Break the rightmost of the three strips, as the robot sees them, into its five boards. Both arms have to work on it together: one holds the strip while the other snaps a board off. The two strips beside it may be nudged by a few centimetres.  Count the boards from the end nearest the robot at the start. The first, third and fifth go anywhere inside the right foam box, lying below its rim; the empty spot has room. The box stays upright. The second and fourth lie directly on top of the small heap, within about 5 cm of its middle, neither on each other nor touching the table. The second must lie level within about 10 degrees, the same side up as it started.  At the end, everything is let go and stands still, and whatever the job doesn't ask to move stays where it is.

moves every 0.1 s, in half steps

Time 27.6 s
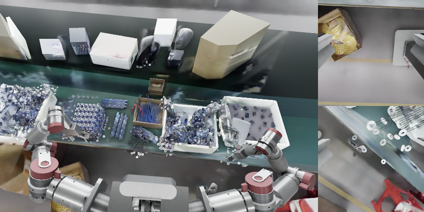C558 R621789343503596527580482557083e664744305 L388788360501600499600499493083e347740337

R488498505500502504460 L506502506500500498460
R470496508498504506460 L515504507500498494460
R441490520497508514460 L533508516501498490464e484484495
R414484534497510520479e460496563 L546510527503500486483e484484495
R391480541496514526493e453492569 L561514540505500480500
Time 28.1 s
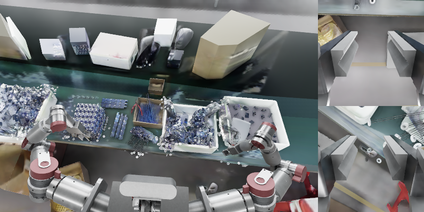C558 R609787348494597524588494548031e656745314 L396789365509600502599491491036e346739337

R381476548494516528500 L575518547504498476500
R373476547494516530500 L583520549504498474500
R369476545496516530500 L584520551506500474500
R368480541496516530500e439506542 L584522551506500472500
R368482539494516530500e442508532 L586522550506498472500
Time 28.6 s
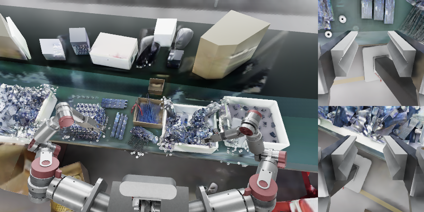C558 R577781361471593522593522529031e640747327 L418794379533594508594468489036e351746337

R368486537494516530500 L583530549504498476500
R368490531494518532500 L583536549503500478500
R367496525494518532500 L579544547501500482500
R365500521494518530500 L575550545501498486500
R365506515494518530500e423550483 L562552534501498488500
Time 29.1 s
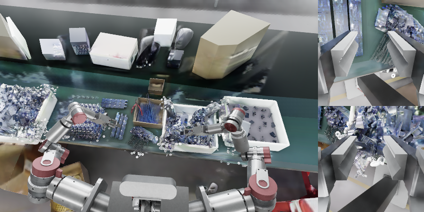C558 R544779370450583526586550509031e624754329 L439804393548587512587453486036e360753337

R365508513494518532500e422556471 L546556525499498490500
R362512507492520533500 L523556510
R360510507492520533500 L506552500
R378510504494516528500 L500538496
R394510501496512524500 L498526496
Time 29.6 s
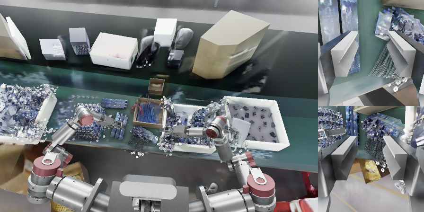C558 R511781375434568533569572489031e608766322 L444815396551585512586451486036e364758335

R426506499497508516500 L498514498
R452502495497504510500 L498506498
R474500496 L498504498
R490498495 L498502500
R496498494 L498502500
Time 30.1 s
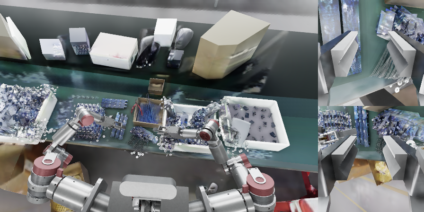C558 R504783376431564534563576485031e603769318 L444817396551585512586451487036e364758334

R494498494
R494498496
R494498496
R496498496
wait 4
L500510500
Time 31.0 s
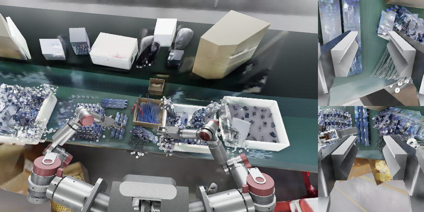C558 R503783375431564534563576486031e603769318 L444817396551585512586450487036e364758334

L500520500500498500500
L500528500
L500530498500498500500
L500526498
L500522498
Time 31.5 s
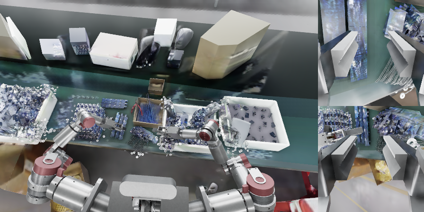C558 R503783375431564534563576486031e603769318 L444823396551585513586450489036e364760332

L500510500
hold
hold
hold
L502504500
L502506500
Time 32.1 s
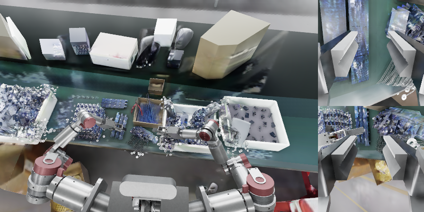C558 R503783375431564534563576486031e603769318 L444825396551585513586450489036e365761332

L500508500
L500510500
L498506500
L494502500
L492502501500500504500
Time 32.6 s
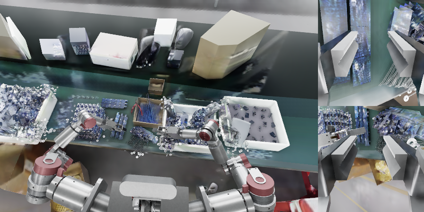C558 R503783375431564534563576486031e603769318 L444826396551585513586450488036e365761332

L492504499501500508500
L488502503503502514500
L484502503503502516500
L492504501503500522500
L500506500504500526500
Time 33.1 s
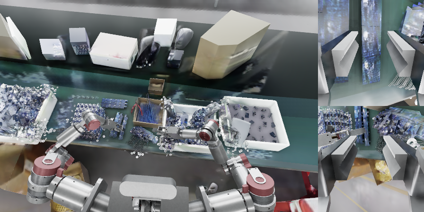C558 R503783375431564534563576486031e603769318 L442827396538591515592464488035e368759335

L508504501504502530500
L508504501504502534500
L508504503504502530500
L508504503504502524500
L508506501503502520500
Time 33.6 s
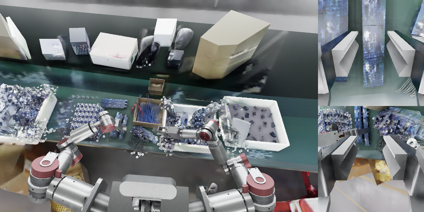C558 R503783375431564534563576486031e603769318 L442830396512598517599490487035e382756342

L506508502503500518500
L504508502503500514500
L502504502503502510500
hold
hold
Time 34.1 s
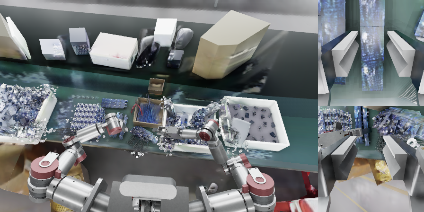C558 R503783375431564534563576486031e603769318 L442831396503598519599500486035e388755343

hold
hold
L500500500500500500465
L500500500500500500465
L500500500500500500476
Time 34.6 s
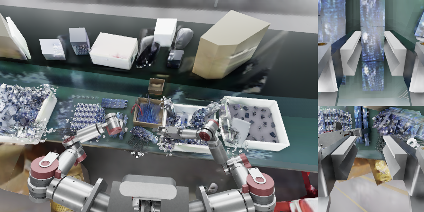C558 R503783375431564534563576486031e603769318 L442831396503598519599500486026e388755343

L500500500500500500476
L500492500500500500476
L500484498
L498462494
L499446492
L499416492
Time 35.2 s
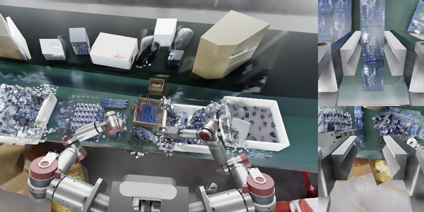C558 R503783375431564534563576486031e603769318 L442822394502598519599501486025e389753345

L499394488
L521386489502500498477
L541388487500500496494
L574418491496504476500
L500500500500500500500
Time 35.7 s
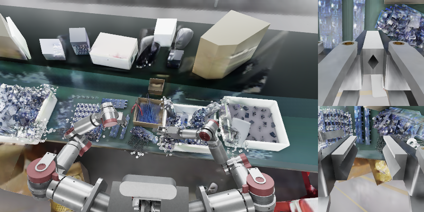C558 R503783375431564534563576486031e603769318 L449799391508598518599494486000e393744352

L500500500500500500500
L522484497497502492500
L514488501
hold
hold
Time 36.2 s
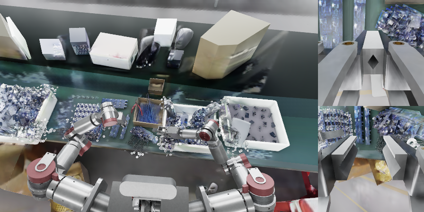C558 R503783375431564534563576486031e603769318 L450798391509598518599493487000e393744352

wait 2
L496512504502502500535
L492524507502502502535
L481552513500504506527
L477572520503506510508
L477586518503504510500
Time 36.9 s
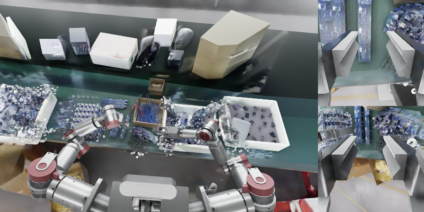C558 R503783375431564534563576486031e603769318 L447809395506598519598497482035e391747349

L481590513501504508500
L486572505
L494554500
L498538498
L500526498
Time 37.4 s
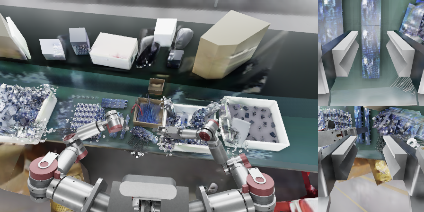C558 R503783375431564534563576486031e603769318 L445825396503598519598500481035e390752346

L500512498
hold
hold
hold
L498510502
L498518504500502500500
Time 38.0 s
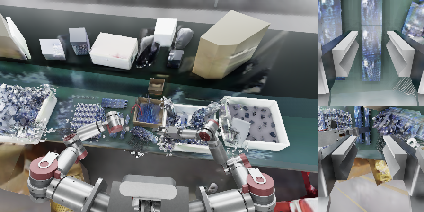C558 R503783375431564534563576486031e603769318 L445827397504598519598500481035e390753345

L500520502
L500520500
L500520500
L500518498
L500510498
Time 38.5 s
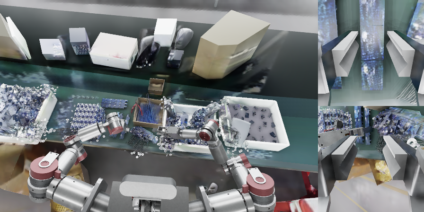C558 R503783375431564534563576486031e603769318 L445831397504598519598500480035e390754344

hold
hold
hold
L500500500500500500466
L498500500500500500466
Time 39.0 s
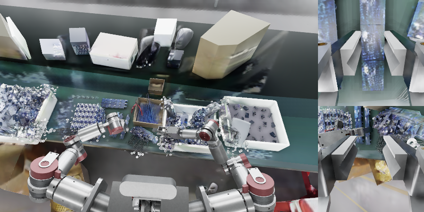C558 R503783375431564534563576486031e603769318 L445832397503598519598500480026e390754344

L498500500500500500476
L500500500500500500476
L500492500500500500476
L500482498
L500462494
L498446494
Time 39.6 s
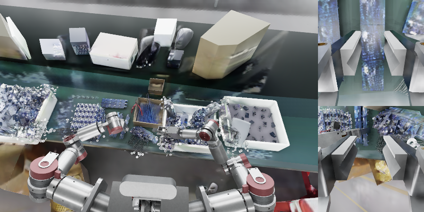C558 R503783375431564534563576486031e603769318 L445827396503598519598501480026e390753345

L495420492
L497396488
L517388489
L535388490
L570414491498502476490
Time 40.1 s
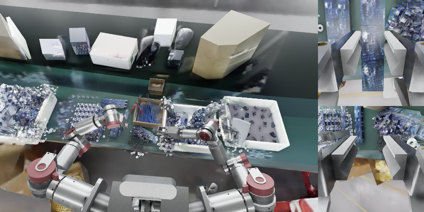C558 R503783375431564534563576486031e603769318 L449801392506598519598498480026e393745351

L594440494493502454490
L606462493491500453490
L616474494491500455490
L622478492491502455490
L622478492491502457490
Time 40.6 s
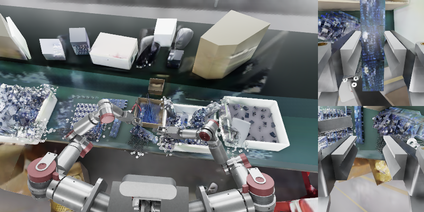C558 R503783375431564534563576486031e603769318 L479791390547588511588456481026e394748350

L604482493491500462490
L590484492492500466490
L560490494495502478490
L536494496497500488490
L518496499498500494490
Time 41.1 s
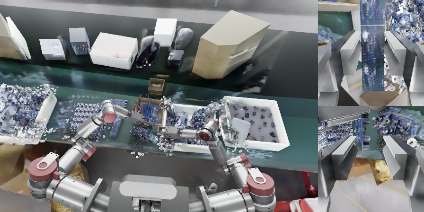C558 R503783375431564534563576486031e603769318 L497788389565576506576437483026e397752347

L504500500
hold
hold
hold
R492506505
R482514507
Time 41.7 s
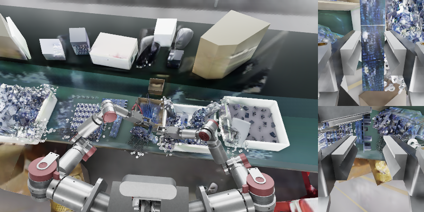C558 R502784376431564534563576485031e602769318 L497789389565576506576437483026e397752347

R473520510
R465526512
R469522512
R474514508500502500500
R486506503
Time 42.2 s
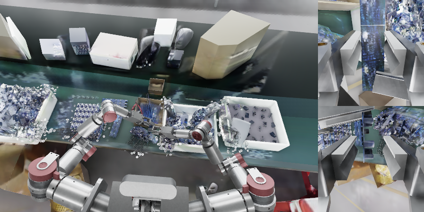C558 R495789378431564534563576485031e598769317 L497789389565576506575437483026e397752347

R496502500
hold
hold
hold
R500500500500500500468
R500500500500500500468
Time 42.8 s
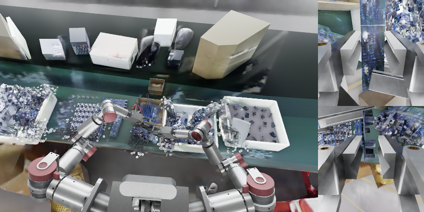C558 R494789378431564534563576485015e598769317 L497789389565576506575437483026e397752347

R500500500500500500482
R500500500500500500488
R500500500504498500488
R500500500506496500488
R502502498512490497490
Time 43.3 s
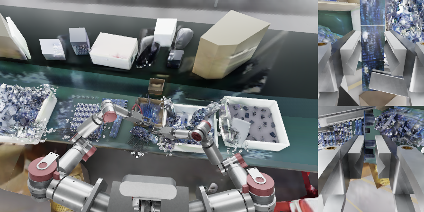C558 R494789378431563535564576489012e598769317 L497789389565576506575437483026e397752347

R502502498518484497490
R504504498518484497490
R504504496518486497490
R501504492512490497490
R499504488506494498490
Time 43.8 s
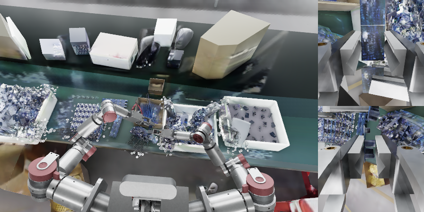C558 R494789377428560535566575508012e602771316 L497789389565576506575437483026e397752347

R499500492
hold
hold
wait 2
R512496499
R522492501502500498490
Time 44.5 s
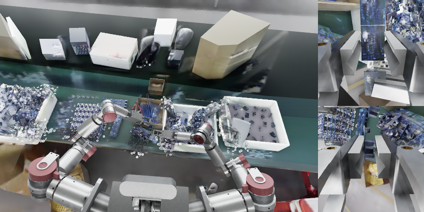C558 R495789376428560535567574510012e604770316 L497789389565576506575437483026e397752347

R548486503502502494490
R568478501501502492490
R585480518503504484490
R596484534503506478490
R594496554502508466490
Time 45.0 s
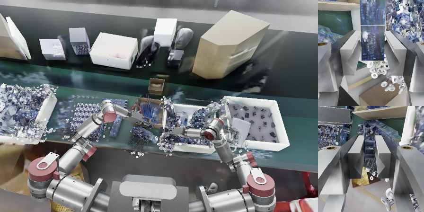C558 R516786380440570537578563507012e610765322 L497789389565576506575437483026e397752347

R587508570501510456490
R584508581503510454490
R582506583505510454490e455442549
R582508581503512454490e444448538
R573508573503512454490
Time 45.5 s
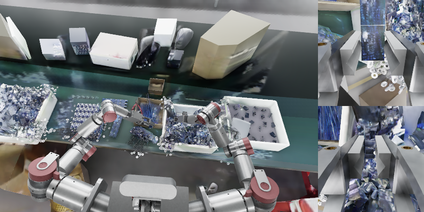C558 R540790400479588542597524499012e603751336 L497789389565576506575437483026e397752347

R558520564502508466490
R544526557501504480490
R527524538501502488490e478504493
R513518519501502492490
R505510508
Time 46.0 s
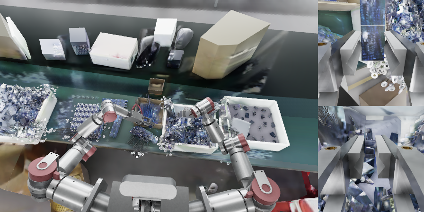C558 R549796411495590543600508496012e597747338 L497789389565576506575437483026e397752347

hold
hold
hold
R501504510
R503508518504500502490
R509518540508500501490
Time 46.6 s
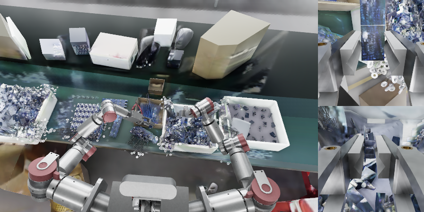C558 R548797414494589545600508497012e597748337 L497789389565576506575437483026e397752347

R514532557512500501490e495526482
R512544559512502501490e490530477
R512558553508502501490
R504550534
R503540520
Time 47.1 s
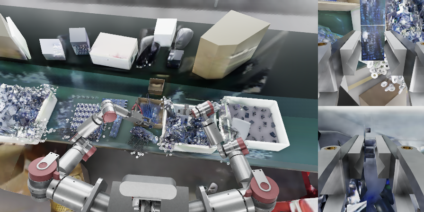C558 R552808427494585552600509497012e596752334 L497789389565576506575437483026e397752347

R503530512
R501522508e483510487
R500512504e483508489
R496506498
hold
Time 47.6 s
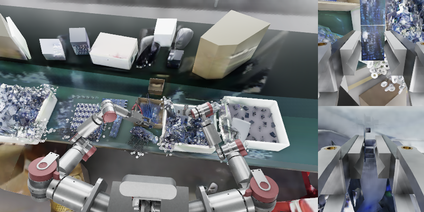C558 R552812428494585552600509497012e594753333 L497789389565576506575437483026e397752347

hold
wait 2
R500498500500500500519
R500498500500500500519
R500490498500500502515
R500482496
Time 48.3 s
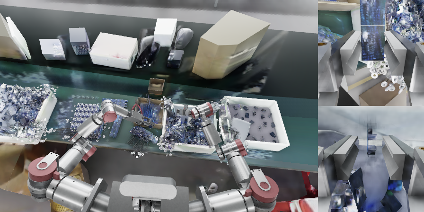C558 R551811428493585552600509497029e594753333 L497789389565576506575437483026e397752347

R500460494498500504500e490496501
R497440490e488490503
R484418477499502508500
R474400470499500510500
R455420461494500524500
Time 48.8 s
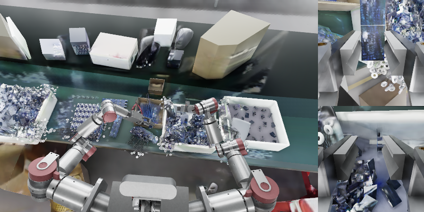C558 R547792423487585550598517497029e592751334 L497789389565576506575437483026e397752347

R441448450489500541500
R424464437487500547500
R411474426485500549500e477536463
R407478422483500549500e471542454
R402478418483500549500
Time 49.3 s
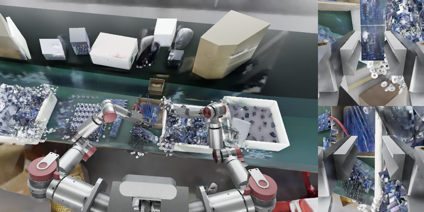C558 R525782405451577541581557491029e589757327 L497789389565576506575437483026e397752347

R411484428485498549500
R418488437485498549500
R423514465490500529500
R423536491497500508500
R440536504
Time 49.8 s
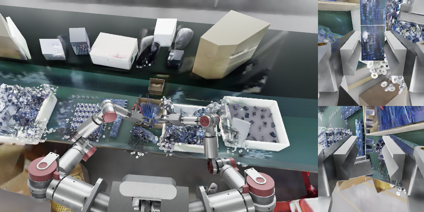C558 R504784396431563535563576486029e583765317 L497789389565576506575437483026e397752347

R461528511
R473522510e500496506
R479516509e507498508
R492508507
hold
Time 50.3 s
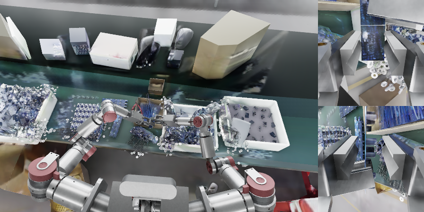C558 R498789398431563534563576486029e582764317 L497789389565576506575437483026e397752347

hold
hold
R500500500498500500470
R500502500498502500470
R502500500498502500483
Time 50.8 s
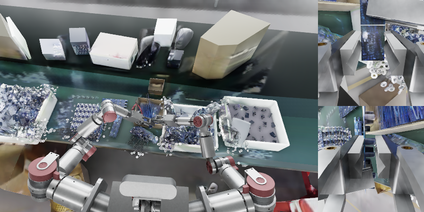C558 R498789398431564534563576485012e582764317 L497789389565576506575436483026e397752347

R500500500498500500488
R500500502498502500488
R502502500494504502488
R502502500488510503490
R502504502482516503490
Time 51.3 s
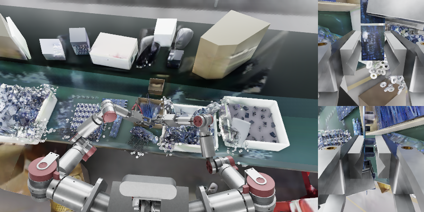C558 R499790399432565534561576476012e582764317 L497789389565575506575436483026e397752347

R502504502482514503490e503492512
R502502504482514503490e505492514
R505500510488512503490
R505500514494506500490
R503502508
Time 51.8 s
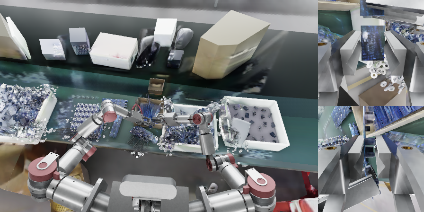C558 R500790400434567533556574463012e581762320 L497789389565576506575436483026e397752347

R502498504
hold
hold
L486500503502502502490
L474502506504504506490
L458512509507512516490
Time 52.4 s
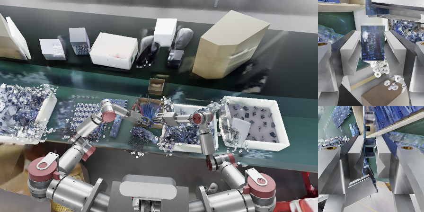C558 R500790400434567533556574463012e581761320 L494789390563577506577439479026e397751347

L449522511511520521490
L459536513516526529490
L469550510519530537490
L475552510521532537490
L477552510521534537490
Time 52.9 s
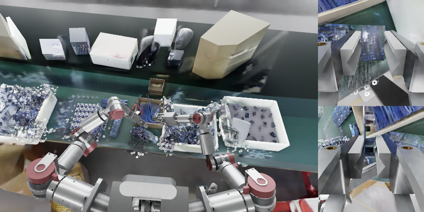C558 R500790400434567533556574462012e582762320 L484801392539592506581469449026e402743351

R499500488502498500490 L478552507521532537490
R497498478504496500490 L480552507521532537490
R495498450510490497490e518530475 L484560505516524527490
R493494428518484497490e526540464 L488570503509516519490
R495496422520484497490 L494566498505510512490
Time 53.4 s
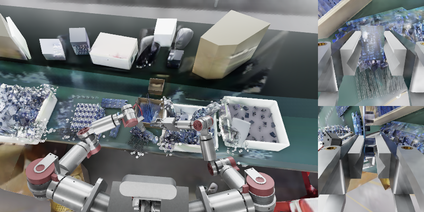C558 R498787389432565534560576475012e584767315 L478817394515598513571498430026e411741350

R495498420518484495490 L500552498502504504490
R496502440512488497490 L500536498
R498502464506494498490 L500522498
R499502484 L500510498
R498500496e510502503
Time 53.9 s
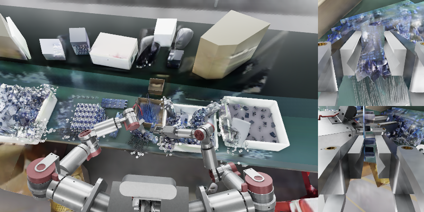C558 R497787378431564534563576485012e586772308 L479824394515598514570499429026e412744348

Re510502503
hold
hold
hold
L500500500500500502520
L500500500500500502520
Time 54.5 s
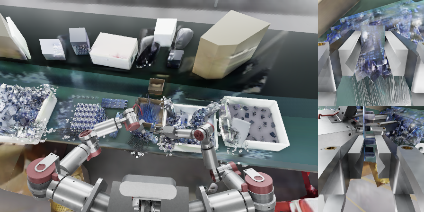C558 R497787378431564534563576485012e587772308 L479824394514598513570500429035e412744348

L500490500500498498516
L500480500
L498458500496496494500
L498438500493492490500
L502416502493486486500
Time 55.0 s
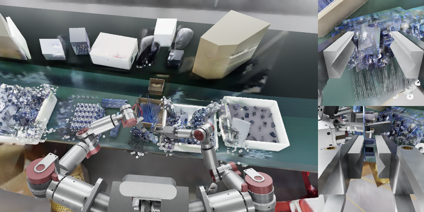C558 R497787378431564534563576485012e587772308 L479814393519597511573493432044e409742350

L510402497491482481500
L518410495486474471500
L524426492482468465500
L525430490479468463500
L529428488479468463500
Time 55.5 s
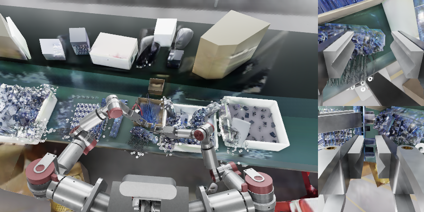C558 R497787378431564534563576485012e587772308 L485791391545589505582461458044e400742352

L529430486479468463500
L529434486479470463500
L540466491484478473500
L550498495489484483500
L546520495493492490500
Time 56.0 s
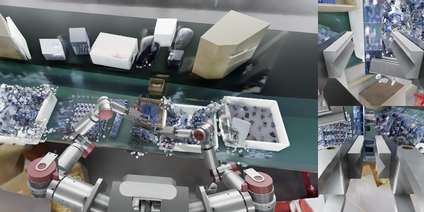C558 R497787378431564534563576485012e587772308 L495781389566575506575436483044e396748349

L536536498
L528534498
L524526496
L514514497
L504504498
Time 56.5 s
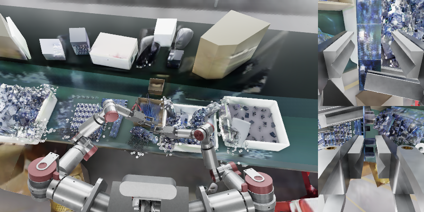C558 R497787378431564534563576485012e587772308 L501787389567574505574435484044e399751347

hold
hold
L500506500
L498510500
L496506500
hold
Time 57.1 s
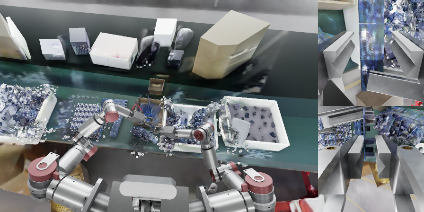C558 R497787378431564534563576485012e587772308 L501788388567574505574435483044e399751347

hold
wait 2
L500502500500500502460
L500502500500498500460
L500500500500500500470
L500500500500500500476
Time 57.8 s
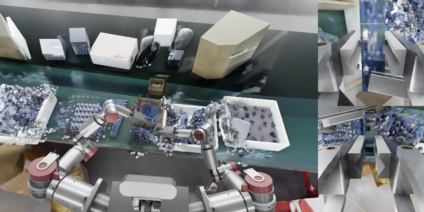C558 R497788378431564534563576485012e587772308 L501788389566575505574435484026e399751347

R500500500504496500490 L500500500500500500476
R502500498506494500490 L500502500500500500476
R504502498512490499490
R502504498518486497490
R502506496518486497490
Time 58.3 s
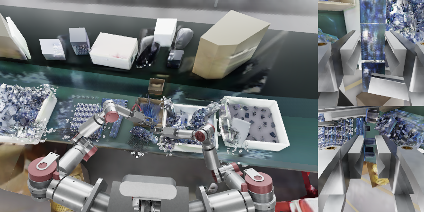C558 R497787378429561534565576499012e590773308 L501788389566575506574435483026e399751347

R504506496518484497490
R503506492512488497490
R501504488506494498490
R499502492
hold
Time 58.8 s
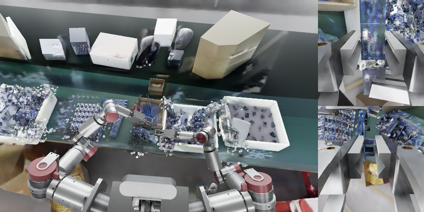C558 R498788376427560534566575509012e593774307 L501788389566575506574435483026e399751347

hold
hold
R512496499
R524492500502500498490
R554484502501502492490
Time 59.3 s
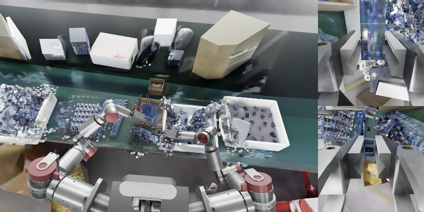C558 R502787375429561534567573510012e595774308 L501788389566575506574435483026e399751347

R580474503501502490490
R594480530503504482490
R600492553502508474490
R594502580506510468490
R587512596506510466490
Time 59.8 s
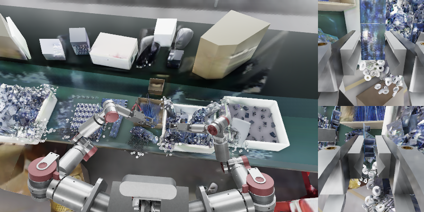C558 R526786387446574539582557507012e602766320 L501788389566575506574435483026e399751347

R585514601506510466490
R583514601506510464490
R583514599504510464490
R583512599506510466490
R579520595506510464490
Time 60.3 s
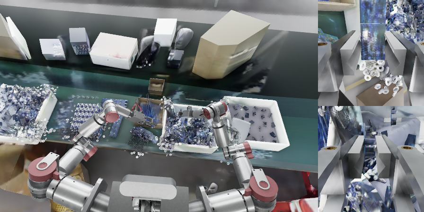C558 R548792413477586545597525500012e602754333 L501788389566575506574435483026e399751347

R572526589505510462490
R548552565504506476490e470490504
R527580542501502490490e481518485
R513580519
R507562508500502498490
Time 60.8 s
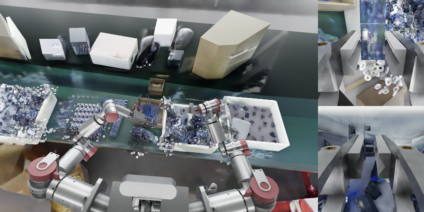C558 R559808426493588548599510496012e598752334 L501788389566575506574435483026e399751347

R504542504
R502532502500500498490
R500516502e486504495
R498504498e488502495
hold
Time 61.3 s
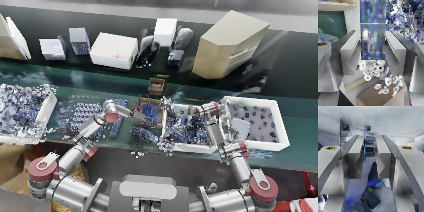C558 R559813427494587548600508496012e597754332 L501788389566575506574435483026e399751347

hold
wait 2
R500500500500500500519
R502498500500500500519
R500490500498500500515
R500482498
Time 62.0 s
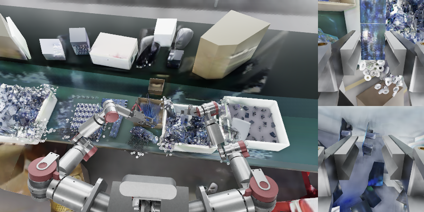C558 R559812427494588548600508497028e596753333 L501788389566575506574435483026e399751347

R497458492500500504500
R497438490500500506500e492490505
R487416481498500506500e483480509
R470398470497500508500
R447418459494502526500
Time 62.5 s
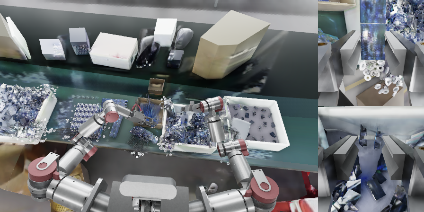C558 R555793421487588546599516495029e594750335 L501788389566575506574435483026e399751347

R431446453491502543500
R416466440489502547500
R403470432487502549500
R397474429487500549500
R397474427487500547500e465544450
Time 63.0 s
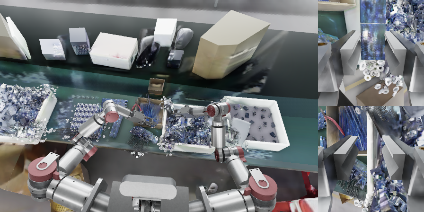C558 R531782405451578538582556490029e591756329 L501788389566575506574435483026e399751347

R403480434487502547500e464546444
R408482440487502549500
R416510466492500529500
R421534491497500510500
R440536504
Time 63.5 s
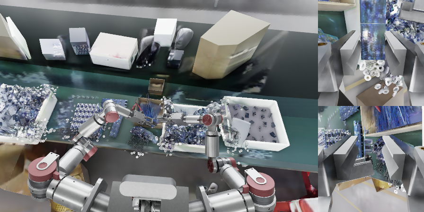C558 R508783397432564534563576484029e583764318 L501788389566575506574435483026e399751347

R459530511
R473524512
R479518509e507498508
R488508505e509498507
hold
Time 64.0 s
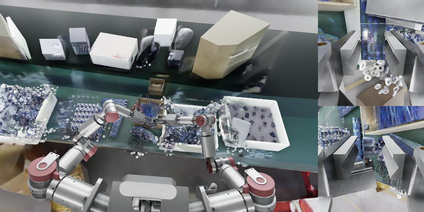C558 R502788398431564533563576485029e582764317 L501788389566575506574435483026e399751347

hold
hold
hold
R498498500498500500470
R498498500498500500470
R500498500500500500483
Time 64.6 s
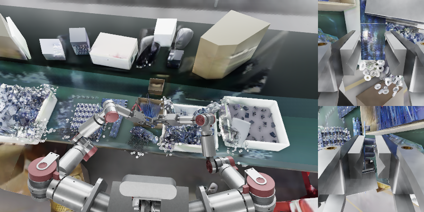C558 R502788398431565533564576484012e582763317 L501788389566575506574435483026e399751347

R500500500500500500488
R500502500496504500488
R500500500494506502488
R500502500488508503490
R502504502482514503490
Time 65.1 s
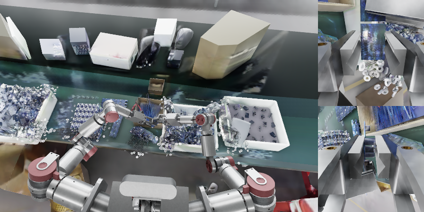C558 R503788399432566533561575475012e581763318 L501788389567574506574435484026e399751347

R502502504482516503490e503492512
R502500504482516503490e505492512
R505500510488512501490
R505500514494506500490
R503500508
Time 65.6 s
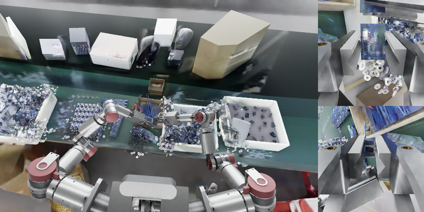C558 R503789400434568532557573461012e581761320 L501788389567574506574435484026e399751347

hold
hold
hold
R512496501 L486500503502502504490
R522492501500500498490 L472500504504506506490
R548484501502498494490 L462512509509514515490
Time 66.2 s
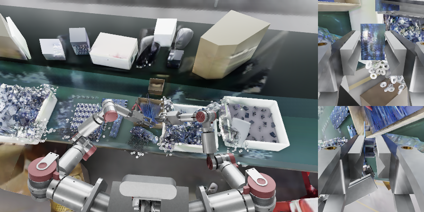C558 R506788400435569532558572461012e583760322 L497789389564577505576439479026e399750348

R572476501503498490490 L457526509512520523490
R589482508505496484490 L472538504516524529490
R595490516507494478490 L488548499520530535490
R588502522510490465490 L496552496523532537490
R580510527513486457490 L500552494523532537490
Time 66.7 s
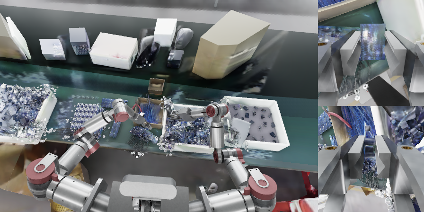C558 R528786403449580532575559471012e591756329 L491801389539592506581469450026e407743351

R580514531515486455490 L500550494521534537490
R580518531515486455490 L498550494521534537490
R580520531515486455490 L500560496516524527490
R580520531515486453490 L502572496511516519490
R568530528513488457490 L502564496507510512490
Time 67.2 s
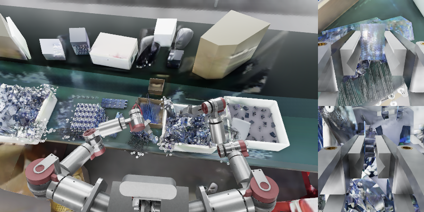C558 R549792410481590539597524490012e594751334 L490817389516598514571498430026e420740348

R556538526511488461490 L502552496502504504490
R540564521507492478490 L500536496e498504498
R527584518503498492490e500540470 L498522498500502502490e498496502
R519576511e494536470 L498508502
R508558501500502496490
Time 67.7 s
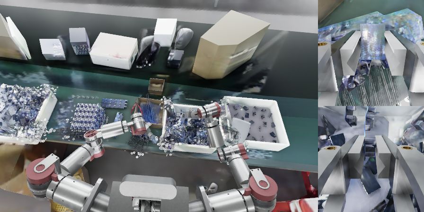C558 R558808416494590543600509496012e595756330 L490824389514598515570500428026e420741346

R502540502
R500528502
R500514500
R502504500
R500500500
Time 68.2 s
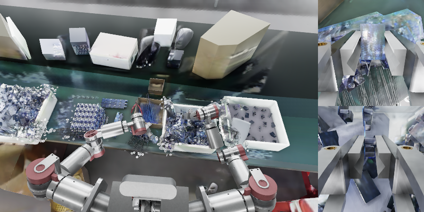C558 R558813416495590543600508496012e595758329 L490824389514598515570500428026e421741346

hold
R500500500500500500519 L500500500500500500515
R500500500500500500519 L500500500500500500515
R500490498500500500516 L500490500500500500512
R500482498 L500478498
R500460496 L496454498
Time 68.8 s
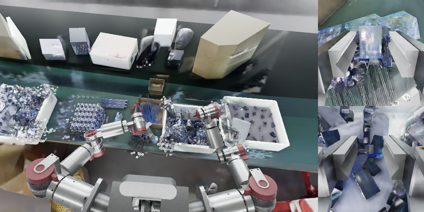C558 R558810415495590543600507496030e595757329 L490821388515598515569500428039e420740347

R500440496 L490436497
R499428482e483484509 L462432495e452478529
R496422464e480488505 L433436490e426486531
R496448466 L440456496
R497468480 L460476499
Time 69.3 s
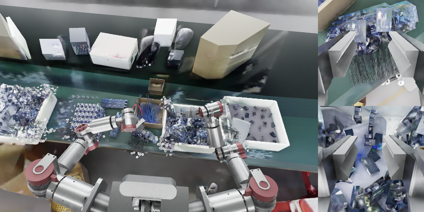C558 R558794409495590543600507496030e592754331 L480806386515598515569501428039e409737353

R499486490 L478490501
R500496498 L494498500
hold
hold
hold
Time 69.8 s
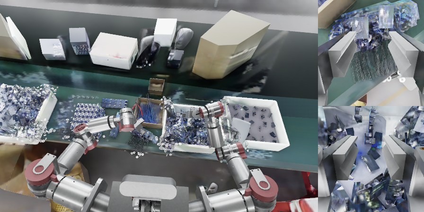C558 R558793409495590543600507496030e592754332 L478805386515598515569501428039e407737353

hold
hold
hold
hold
hold
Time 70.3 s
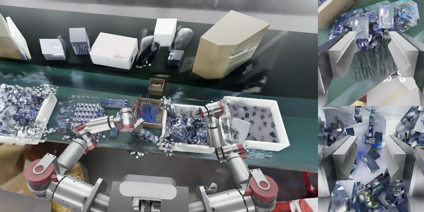C558 R558793409495590543600507496030e592754332 L478805386515598515569501428039e407737353

hold
hold
hold
hold
hold
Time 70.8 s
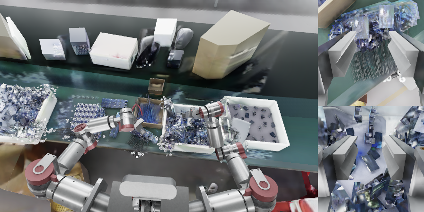C558 R558793409495590543600507496030e592754332 L478806386515598515569501428039e407737353

done
